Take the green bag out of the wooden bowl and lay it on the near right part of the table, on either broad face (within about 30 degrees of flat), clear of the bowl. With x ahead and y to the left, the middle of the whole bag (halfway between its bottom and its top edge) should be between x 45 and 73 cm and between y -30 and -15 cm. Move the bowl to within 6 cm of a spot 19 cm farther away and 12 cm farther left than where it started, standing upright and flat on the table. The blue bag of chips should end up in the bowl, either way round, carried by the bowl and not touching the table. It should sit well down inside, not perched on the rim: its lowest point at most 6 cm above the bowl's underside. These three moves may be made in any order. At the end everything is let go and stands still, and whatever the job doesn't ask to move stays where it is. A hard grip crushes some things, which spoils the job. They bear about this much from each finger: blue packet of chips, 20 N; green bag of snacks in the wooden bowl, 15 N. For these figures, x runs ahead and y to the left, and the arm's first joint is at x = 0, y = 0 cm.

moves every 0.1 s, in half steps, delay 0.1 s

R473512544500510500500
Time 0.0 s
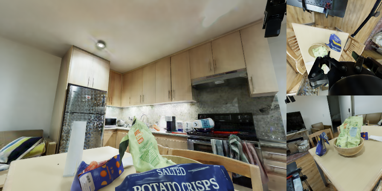C488 R560457297470595501445484418088e686404241

R445526589498522500500
R420538631498532500500
R405546655496536497500
R395546666497536495500
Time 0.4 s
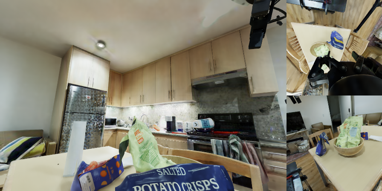C488 R555460307468595504438483424088e679401244

R389542667497536495500
R387540666497536495500
R385540664497536495500
R385540662497536495500
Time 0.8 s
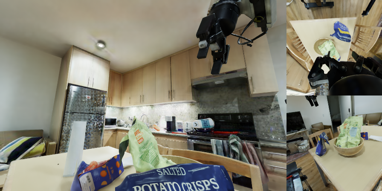C488 R543467330470595508425482436088e660393256

R385542662496534497500
R386542660496534497500
R388542658496532497500
R390542657498532500500
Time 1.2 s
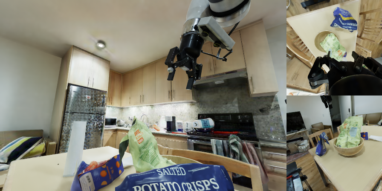C488 R530474351473596511415482450088e642393272

R390544657498530500500
R392546659498530500500
R391546661498530500500
R393548661498530500500
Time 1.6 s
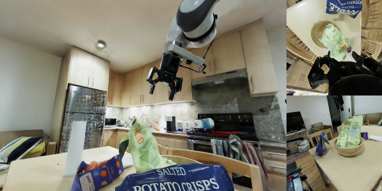C488 R517481371475596514409482463088e626399289

R396548660498530498500
R396548658499528496500
R397546654499528496500
R417532616501520496500
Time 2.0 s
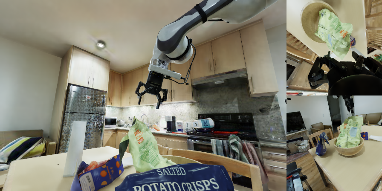C488 R505490391478596515404482477088e612413304

R430502586506514501500
R449468557508508503500
R474466526504504501500
R485476516
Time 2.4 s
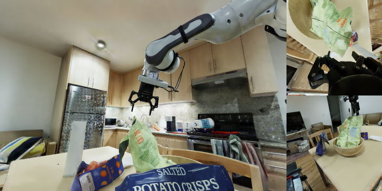C488 R497494403478596517403481483088e602427312

R492488511
R494496509
R494498509
R494494509
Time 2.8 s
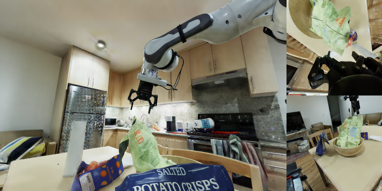C488 R496493403479596517403482483088e601429313

R497492508
R499490504
R502494502
R502496498
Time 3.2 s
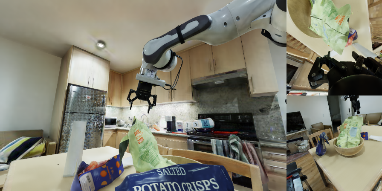C488 R495492404479596518403482484088e600431313

hold
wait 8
R498526502498500498500
R495550505
R491572509497500495500
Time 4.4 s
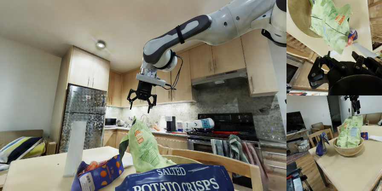C488 R496493404480596517403482484088e599431314

R484584514497500495500
R479586519497500495500
R474582526
R504552527500502498488
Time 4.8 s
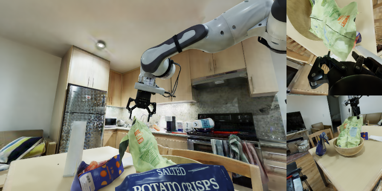C488 R495505404483598514402485484088e598436315

R534522526500502498488
R556480515497500495477
R568452503493500491487
R581440487488498486477
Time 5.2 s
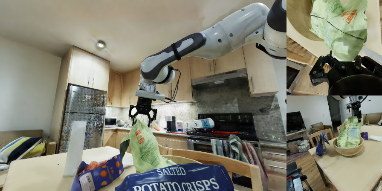C488 R499510407486598513402488486072e597439317

R591438474482496483486
R575452473486496486489
R577460472484496487484
R582466470482496485489
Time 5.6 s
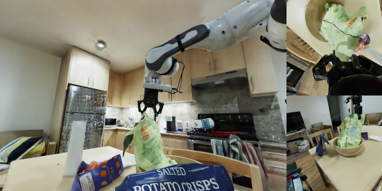C488 R510502405494600507401495488053e601433316

R571474473484494487489
R575474475489494494486
R579474474494494499491
R573478473496496501486
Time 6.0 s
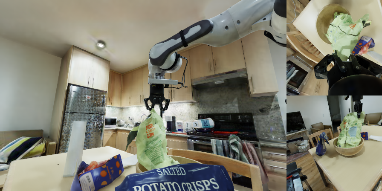C488 R520498402501600502401501488037e604429316

R561480475497496504494
R538486478497496504483
R519494483497494506488
R506496489499494506490
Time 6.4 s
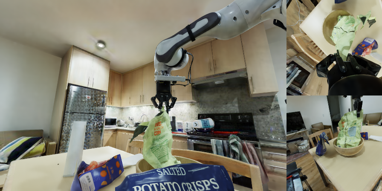C488 R529495400503600500401503488021e609421313

R499496494499496506500
R497482495499496506500
R496466497499496508500
R499430496501496508500
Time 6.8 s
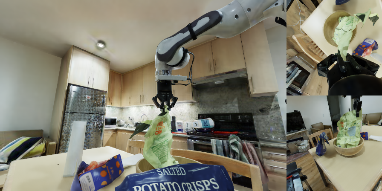C488 R529495399503600500401503487017e610419311

R501398492502496511500
R504374490502496511500
R504360488504496511500
R504360488504496511500
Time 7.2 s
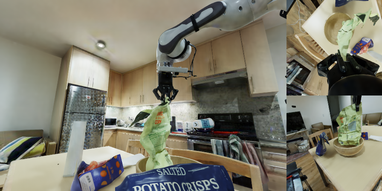C488 R530482399501600503401501488017e612416309

R502364488502494511500
R499406492501494508500
R494446497499494506500
R490480500497494506500
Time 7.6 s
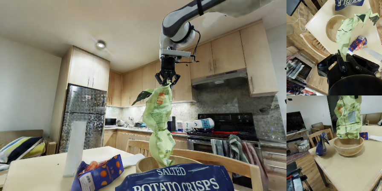C488 R532464397498600506401499488017e614413307

R489496502497494506500
R488498502497494506500
R488498502497494506500
R489498504497496504500
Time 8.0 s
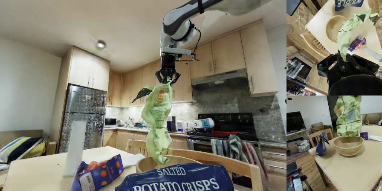C488 R532463397497600506401498487017e614412306

R491498505
R493498505
R497498504
hold
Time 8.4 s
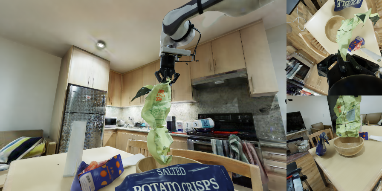C488 R530463397496600505401496485017e614413307

hold
hold
hold
hold
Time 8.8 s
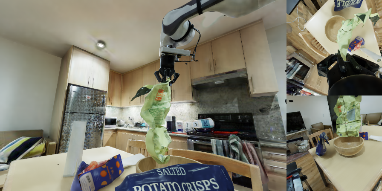C488 R530462397496600505401496485017e614414307

hold
hold
hold
hold
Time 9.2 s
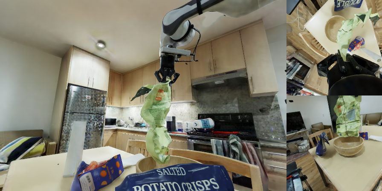C488 R531462397496600505401496485017e614414307

hold
hold
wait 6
R537502536501510504500
R575506575505522507500
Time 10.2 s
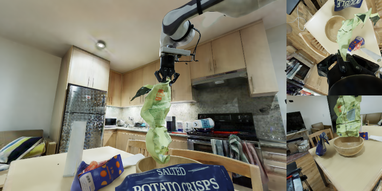C488 R531462398496600505401496486017e614414308

R608508608506532511500
R624510623506536513500
R627510621506538513500
R624510615508538513500
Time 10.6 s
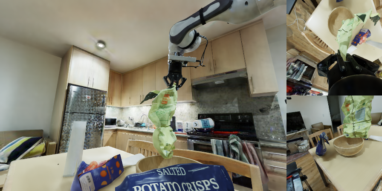C488 R546464414493599507400493500017e619414311

R614524611510536514500
R608540610510536514500
R591566593508532513500
R573586578508528511500
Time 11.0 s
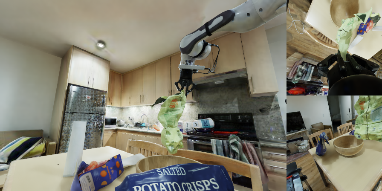C488 R565467432489599513402487516017e624414315

R542610551507520509500
R522626528507514507500
R510634504507510507500
R508638489507506507500
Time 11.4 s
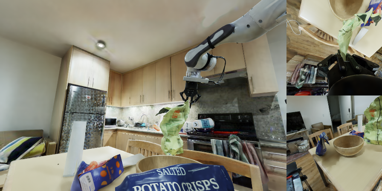C488 R573482441486598517405482525017e627415318

R519624473509506507500
R529610460513504510500
R546590440516502513500
R563572423518500515500
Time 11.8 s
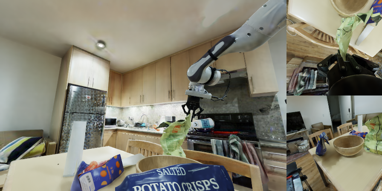C488 R575502441483596521407477527016e627414317

R575564409516500515500
R581562399516500513500
R581572395515500510508
R579580395513500508508
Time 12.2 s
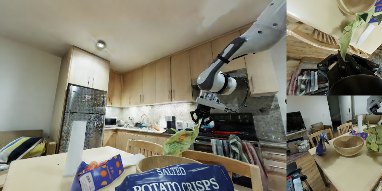C488 R585513435476593529409468527016e632409312

R579592397508498503515
R578600401504498499507
R578602407499496494515
R575602411497496491509
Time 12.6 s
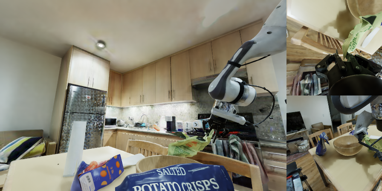C488 R596529423473591531410465527033e636406311

R567604422496496489517
R562608431494496489509
R554608442494496487517
R546606451494496487509
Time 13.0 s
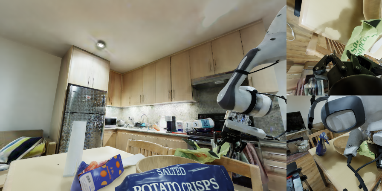C488 R605544413476594526409469527051e638408313

R537592461496496489508
R527580470497496491500
R520558479499496492500
R512542486499496494500
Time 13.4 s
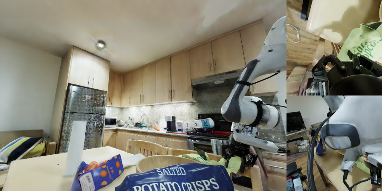C488 R611558407480596521407475528059e637412319

R507522491501498494521
R504510499503498496521
R504504501505498497519
R504502503505498497510
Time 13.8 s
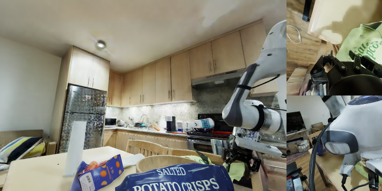C488 R612561405481596519407476528074e637414321

R504502503505498497500
R504502503505498497500
R504504501505498497500
R504504501
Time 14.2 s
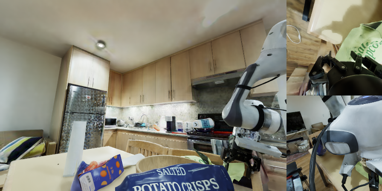C488 R612561406481596520407476528080e637414321

R504502499
R506502499
R507500497
R506500499
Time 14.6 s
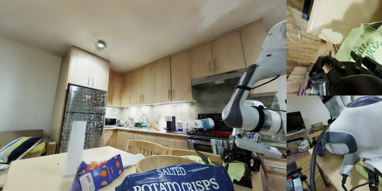C488 R611562406482596521407477527080e636414320

R506500499
R506500499
R506500499
R504498499
R504498499
R504498501
R504498501
R504498501
R504498501
R504498501
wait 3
R518454487
R532410475
R537368457
R532338440496498501500
R488338407492500501500
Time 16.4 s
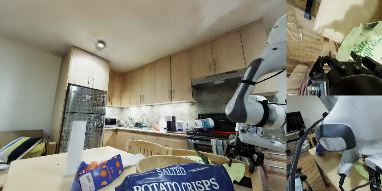C488 R617553405483596522406478526080e638409314

R444350378488500502500
R394376352484502501500
R365398341480502501500
R349428353480502501493
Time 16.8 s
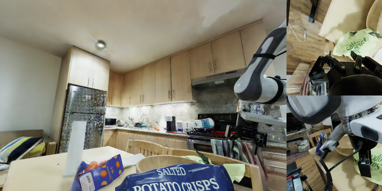C488 R612533394484597518405480525080e642398295

R345448368482502499493
R337476391484502499484
R330498408484502497490
R326516424484502497481
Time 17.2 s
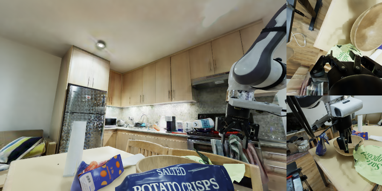C488 R590525377484598512405481526067e642394284

R320524437484502497490
R367524461486504498491
R412520478488504496500
R455514491490504496500
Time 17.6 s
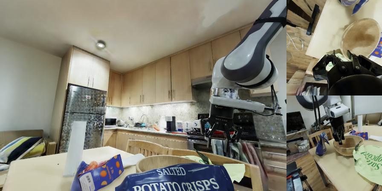C488 R569527368483598508405482526052e637395286

R475508494492504497500
R479502491492502497500
R480500489492502497500
R480500489494502497500
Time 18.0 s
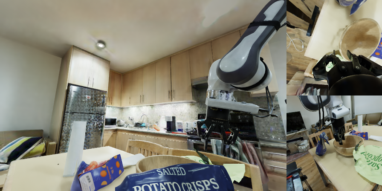C488 R567528369484599506405483528052e635396288

R481502491
R487504492
R495504495
hold
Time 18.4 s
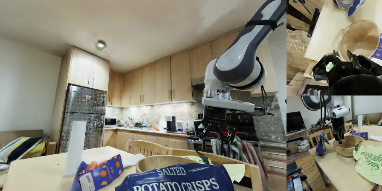C488 R564528368485599504405484529052e634397289

hold
hold
R504498501
R502498500
R502498500
R502498500
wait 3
R497526504
R491556507
R491558507
R487574508
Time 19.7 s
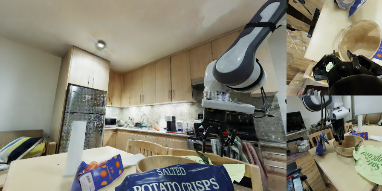C488 R564531367486599504405485529052e633398290

R480582509
R478584511
R476584510
R478574509
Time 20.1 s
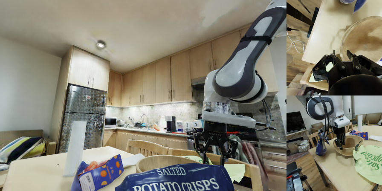C488 R564541368486599504405486529052e628401296

R480564509
R483540507
R483520507
R485504506501498504460
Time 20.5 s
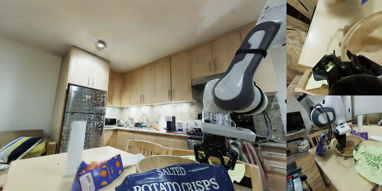C488 R563549368487599503405486529052e624405301

R485496504503498505460
R488496502501498504460
R490494500501498504460
R492494499501498504468
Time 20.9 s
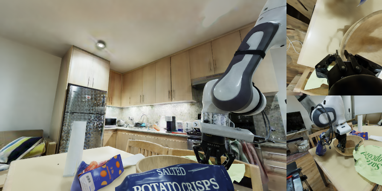C488 R563549369486599504405486529027e624405302

R492494499502498502478
R480474499502498502487
R464452498502498502488
R435450500502498502488
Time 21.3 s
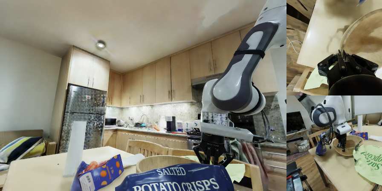C488 R562549369486599504405486529012e624405301

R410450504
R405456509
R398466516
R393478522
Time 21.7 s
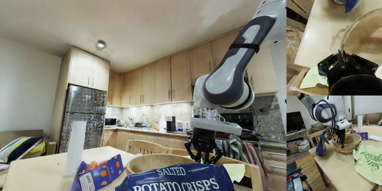C488 R552545367487599503405486528012e621405300

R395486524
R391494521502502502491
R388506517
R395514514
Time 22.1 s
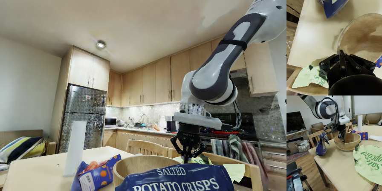C488 R538541369485599505405484528000e617408301

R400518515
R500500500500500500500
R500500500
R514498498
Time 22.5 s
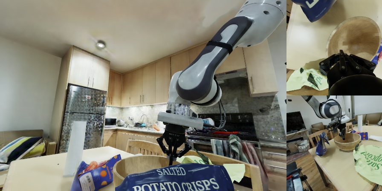C488 R528541369485599504405484528000e612412303

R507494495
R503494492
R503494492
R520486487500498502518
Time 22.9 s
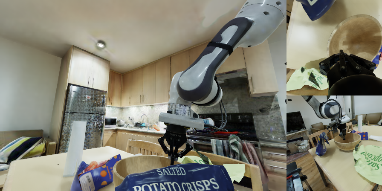C488 R529541370485599505405484529000e612412303

R537480482500498502518
R552472476500498500534
R563468474500498502525
R563474472500498502533
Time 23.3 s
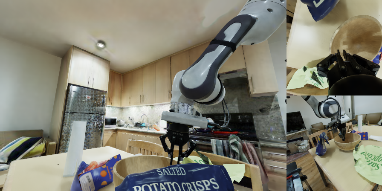C488 R532540369485599505405485528024e614410301

R561482471500498502525
R546510475500500502516
R534536479499500504507
R519558485
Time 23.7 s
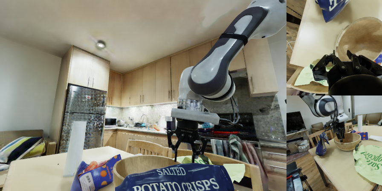C488 R539538367487599504405486528053e618406299

R509572491
R502570498
R498564502
R496542501
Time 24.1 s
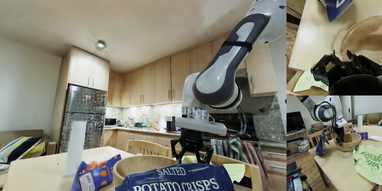C488 R541546365487599504405486529053e616408300

R493522503
R493506503501498504460
R491498503501498504460
R491496503501498504460
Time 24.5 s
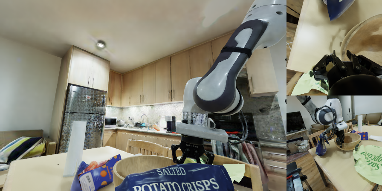C488 R542549365487599504405486528046e615409302

R491494503501498504460
R493494503501498504468
R493494503499498504477
R479486503499500504486
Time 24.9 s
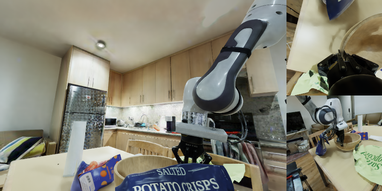C488 R541549365486599504405486528013e615409302

R465474507499500504488
R440474511499500504488
R416474517499500504488
R397480524
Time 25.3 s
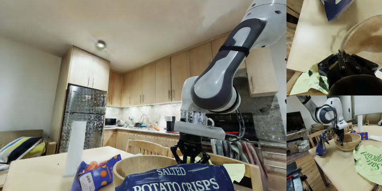C488 R539548365487599503405486528012e614410302

R390486527
R408490530503502505490
R418490532503502505490
R428490531503502505490
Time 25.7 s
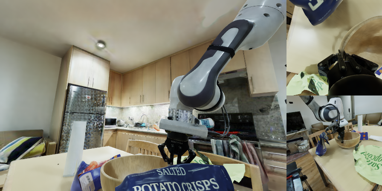C488 R528547365486599502405486527012e609414303

R434486530503502505490
R439486527503502505490
R446486524
R452488523
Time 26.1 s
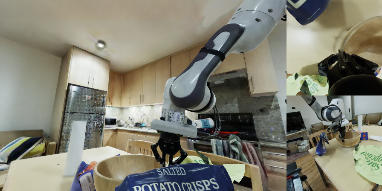C488 R522548367486599502405486528012e606417304

R456490521
R458494520
R460496520
R467498517
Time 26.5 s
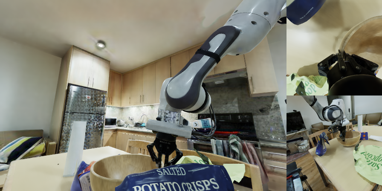C488 R518548368485599502405485528012e604419305

R471500516
R478498513
R480498513
R480496511504502501532
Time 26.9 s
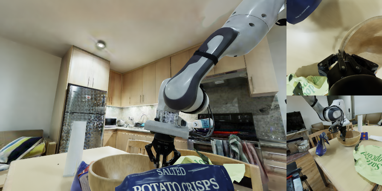C488 R517548369485599503405485527012e604420305

R480496511504502501532
R480496511504502501532
R485500508502502500523
R491506505500500500514
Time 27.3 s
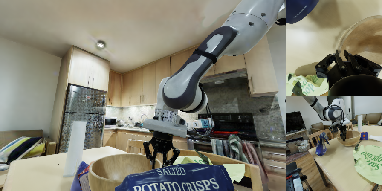C488 R515547370484599504405484528034e603420305

R498512502500500500506
R502510502
R502506500
hold
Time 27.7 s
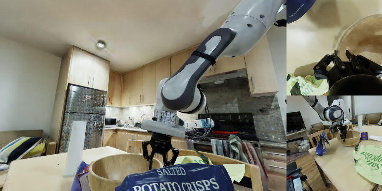C488 R515548370485599504405484528044e602421305

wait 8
R491498503
R485500504
R481500505
R483504505
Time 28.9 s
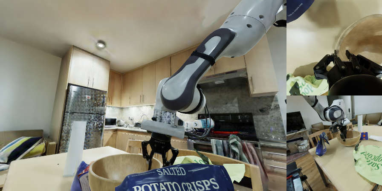C488 R514548371484599505405484528044e602421306

R483506507
R478508509
R474508510
R474508510
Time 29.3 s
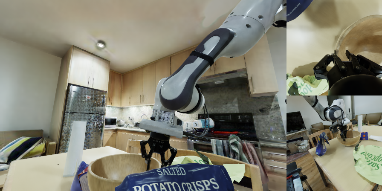C488 R512547371484599505405483527044e602422306

R478508509
R485508508
R489508506
R491506505
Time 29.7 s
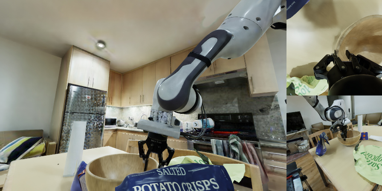C488 R510548372483598505405483527044e601423306

R491506503
R493506503
R493506503
R498504502
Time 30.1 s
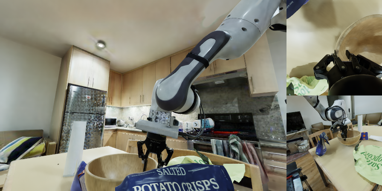C488 R510548372484599504405483527044e600424306

hold
hold
hold
hold
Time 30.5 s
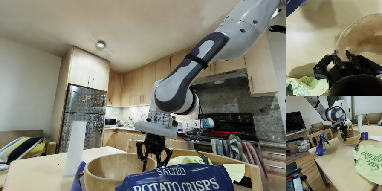C488 R509549372484599504405484528044e600424306

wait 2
R519454495
R538410490
R553372472502480502500
R567348450503460507500
R572360426504434513508
R577384409504418515508
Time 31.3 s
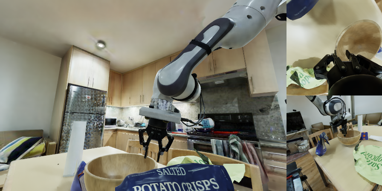C488 R511534372482598505403481518045e606417303

R576410401503408517512
R573426400505402517505
R568436401505400519510
R566442405507400519505
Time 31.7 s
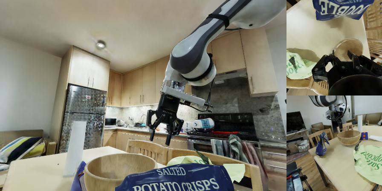C488 R517519362473596497407473474058e618406297

R565452407509400520510
R563462409509400520505
R563476409509400520510
R561486410511400522505
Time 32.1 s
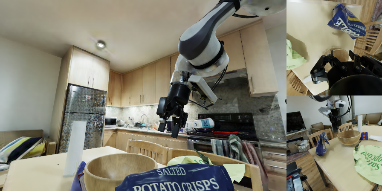C488 R522512350468593484434466433068e626400292

R558498414511400522510
R558508416511400522505
R558516416511402522509
R556520418509402522505
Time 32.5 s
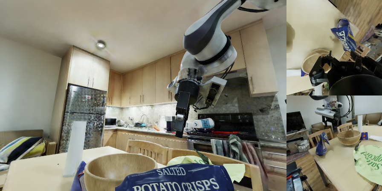C488 R527512339470591472478465409079e629398289

R556524418508402524509
R553524419508402524505
R544516440507430517500
R532508463506460513500
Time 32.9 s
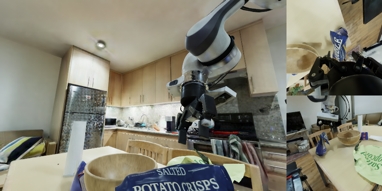C488 R532516329477589461527468409088e629398288

R527500480505480507500
R525498486503490505500
R524498488502494502500
R524498490
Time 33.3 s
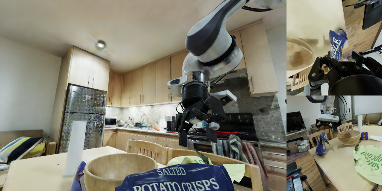C488 R533516326479589460538470413088e629398288

R522498491
R515496492
R507496493
R501498496
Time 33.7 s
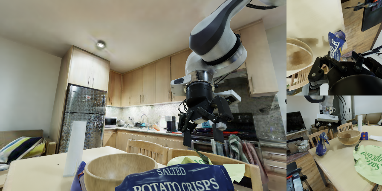C488 R536516325479589460540470413088e631397286

hold
R496502501
R495502503
R495502503
R495504503
R495504503
R495504503
R495504503
R495504503
R481530503
R467556503
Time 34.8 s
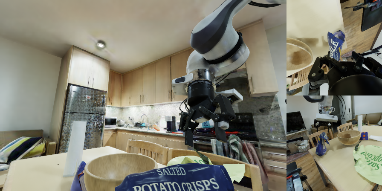C488 R536516324479589460540471413088e631397286

R465554501
R463564492
R461564488
R463556488
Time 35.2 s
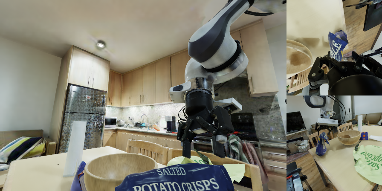C488 R534524324479589460539470413088e628399290

R468552487
R472544487
R474536488
R477528490
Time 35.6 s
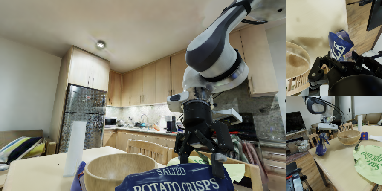C488 R531532321479589460539470413088e624401294

R479522493
R481520493
R481520493
R481520493
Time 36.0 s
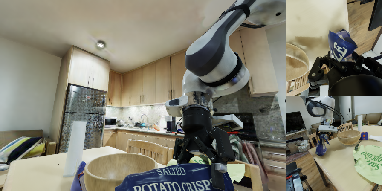C488 R530535320479589459539470413088e622403295

R481520491
R483518493
R485512496502500502460
R486508498504500503460
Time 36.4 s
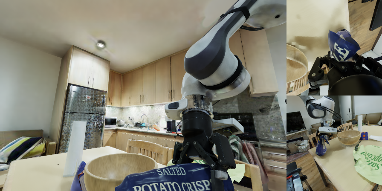C488 R529537319479589459539470413087e621404296

R488504498504500503460
R488502498502500502460
R490502498502500500460
R492502499502500500460
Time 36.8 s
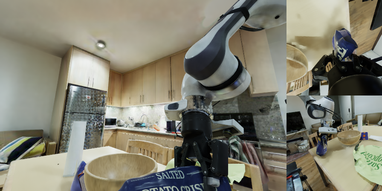C488 R529538319479589460539470413055e621404296

R494504501502500500460
R494504501502500500460
R495504503502500500460
R497502504
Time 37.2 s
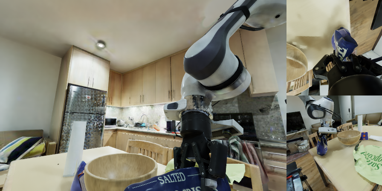C488 R528538318478589460539471413051e621404296

R499502504
R499500504
R499500504
R499500504
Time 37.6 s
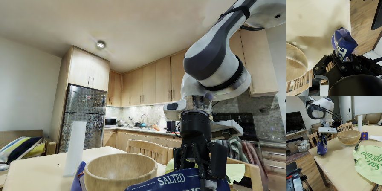C488 R528538318478589461539471413051e620404296

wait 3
R500466500
R500432500
R502400500500502500490
R509376497498504498490
R511360498497514493490
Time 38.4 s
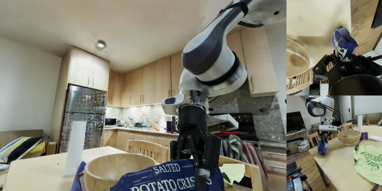C488 R525532320477589461539472412050e622403294

R512350502493524491460
R509344506492536487460
R507340509490544486460
R504338513490548484490
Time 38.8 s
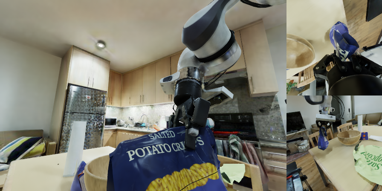C488 R523513323474589463528470409047e628398287

R504340513488550484490
R504342513488550484490
R506344515489550482490
R511388508492536485490
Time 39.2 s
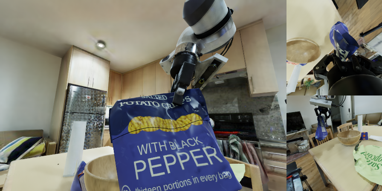C488 R520491327469589466502465406047e633395281

R516432499494522489490
R521472493495510491490
R524492490495504491490
R524496490495502491490
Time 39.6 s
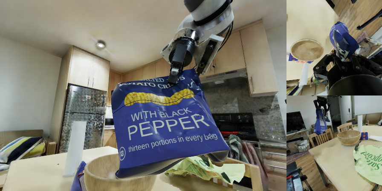C488 R519480329467589469491464407047e635394278

R522494489497502491490
R518494491499500494490
R513490494
R507490495
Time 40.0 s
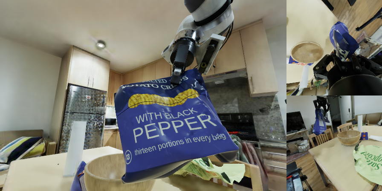C488 R521480328469589467489462408047e635394278

R503492496
hold
hold
hold
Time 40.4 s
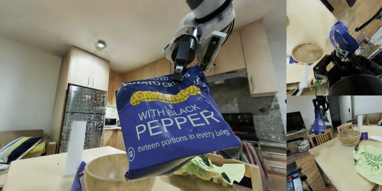C488 R522479327470590468489463408047e636394277

R500504502
R500504502
R500504500
R500504500
R500504500
R500504500
R500504500
R482502525495524495490
R466500551492550489490
R448498575490570486490
R433494589490578484490
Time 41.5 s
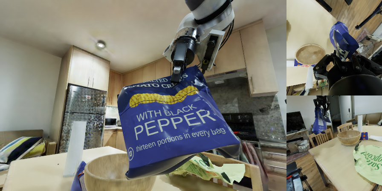C488 R521479330469590470475462411047e635394278

R426492596488582486490
R422492597488584486490
R417494600486584486490
R413496602486584486490
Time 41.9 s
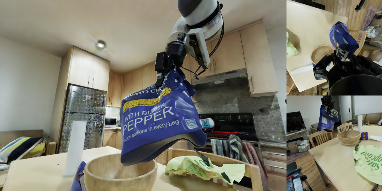C488 R515478342467592479438462431047e631397284

R406504611488582486490
R398510620488580486490
R391522626490568488490
R389532628491556491490
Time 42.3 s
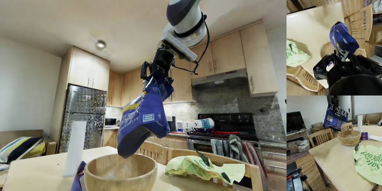C488 R506478357467594487413465465047e623402294

R391546625491542493490
R395556623493534493490
R412572597495524495490
R426586573496516497490
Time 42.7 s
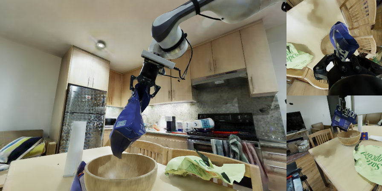C488 R494485374469595491406468486047e611415306

R445598542498508498490
R460602522
R468590513
R472578510
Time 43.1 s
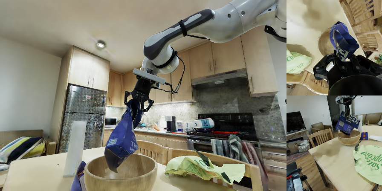C488 R489500380471595489405470492047e603427313

R477568506506502503490
R481564505506500503490
R486548502
R489534502
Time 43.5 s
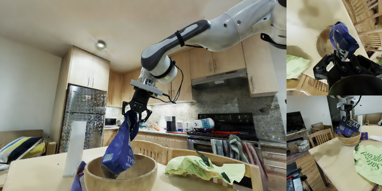C488 R488511381470595490405469493047e601430314

R490520500
R490512498
R490512498
R490512498
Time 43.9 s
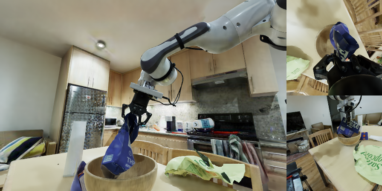C488 R487512381470595490405469493047e601431315

R490512498
R490512498
R492510497
R494508497
R496504497
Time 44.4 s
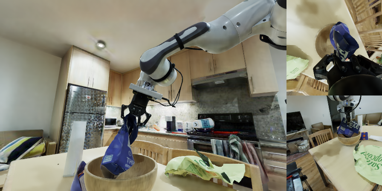C488 R487514381470595492405469492047e600431314

hold
hold
hold
hold
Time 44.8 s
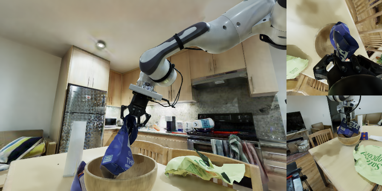C488 R486514381470595492405469491047e600431314

hold
hold
hold
R498500498500500500528
R498500498500500500528
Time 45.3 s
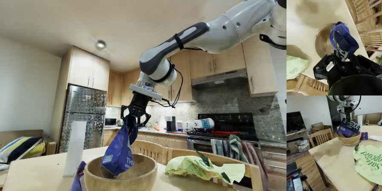C488 R486514381470595492405469491047e600431314

R498500498500500500528
R500500498500500500522
R500500500500500500513
R500500500500502500505
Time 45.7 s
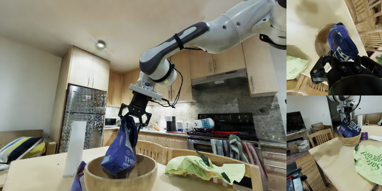C488 R486514381469595492405469491073e600431314

hold
hold
hold
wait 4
R515462504
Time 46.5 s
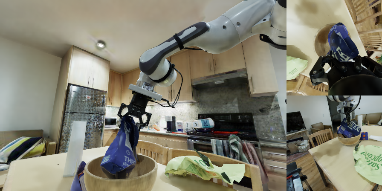C488 R486514381469595492405469492075e600431314

R527424508
R542392501
R556370489
R574366457
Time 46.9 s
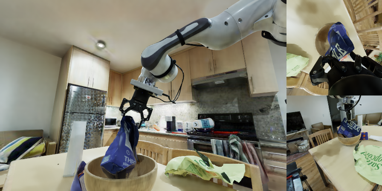C488 R487506383468594494406467492075e602428312

R588370431497498495500
R597380410495498495500
R605386397495498493500
R588422417497498493500
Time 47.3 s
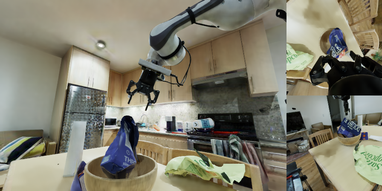C488 R495486377467594494406467492075e610416306

R566456442497498495500
R544488464497498495500
R528506478497498495500
R518508487
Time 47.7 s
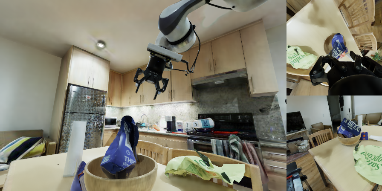C488 R503478370468595493406468492075e617407299

R512502490
R509496493
R507490495
R505492495
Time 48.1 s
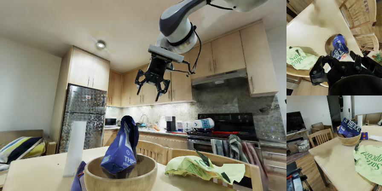C488 R504480369470595493405469492075e618406298

R505494497
R503500496
hold
hold
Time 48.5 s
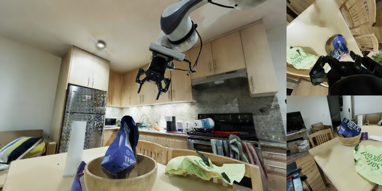C488 R505479368470595492405469492075e618406298

hold
hold
hold
hold
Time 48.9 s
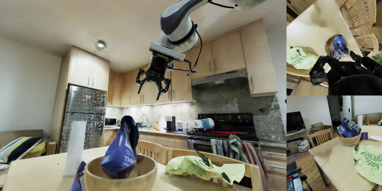C488 R505479368470595492405469491075e618406298

hold
hold
hold
hold
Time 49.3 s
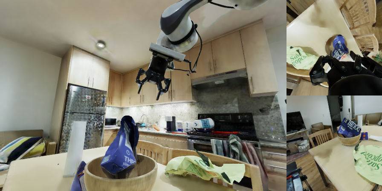C488 R505479368470595492405469491075e618406298

hold
hold
hold
hold
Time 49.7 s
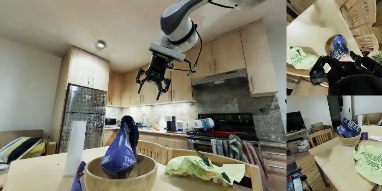C488 R505479368470595492405469491075e618406298

hold
hold
hold
hold
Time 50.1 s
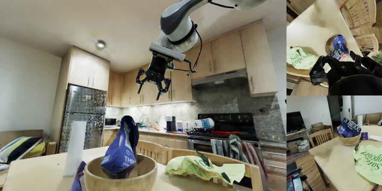C488 R505479368470595492405469491075e618406298

done
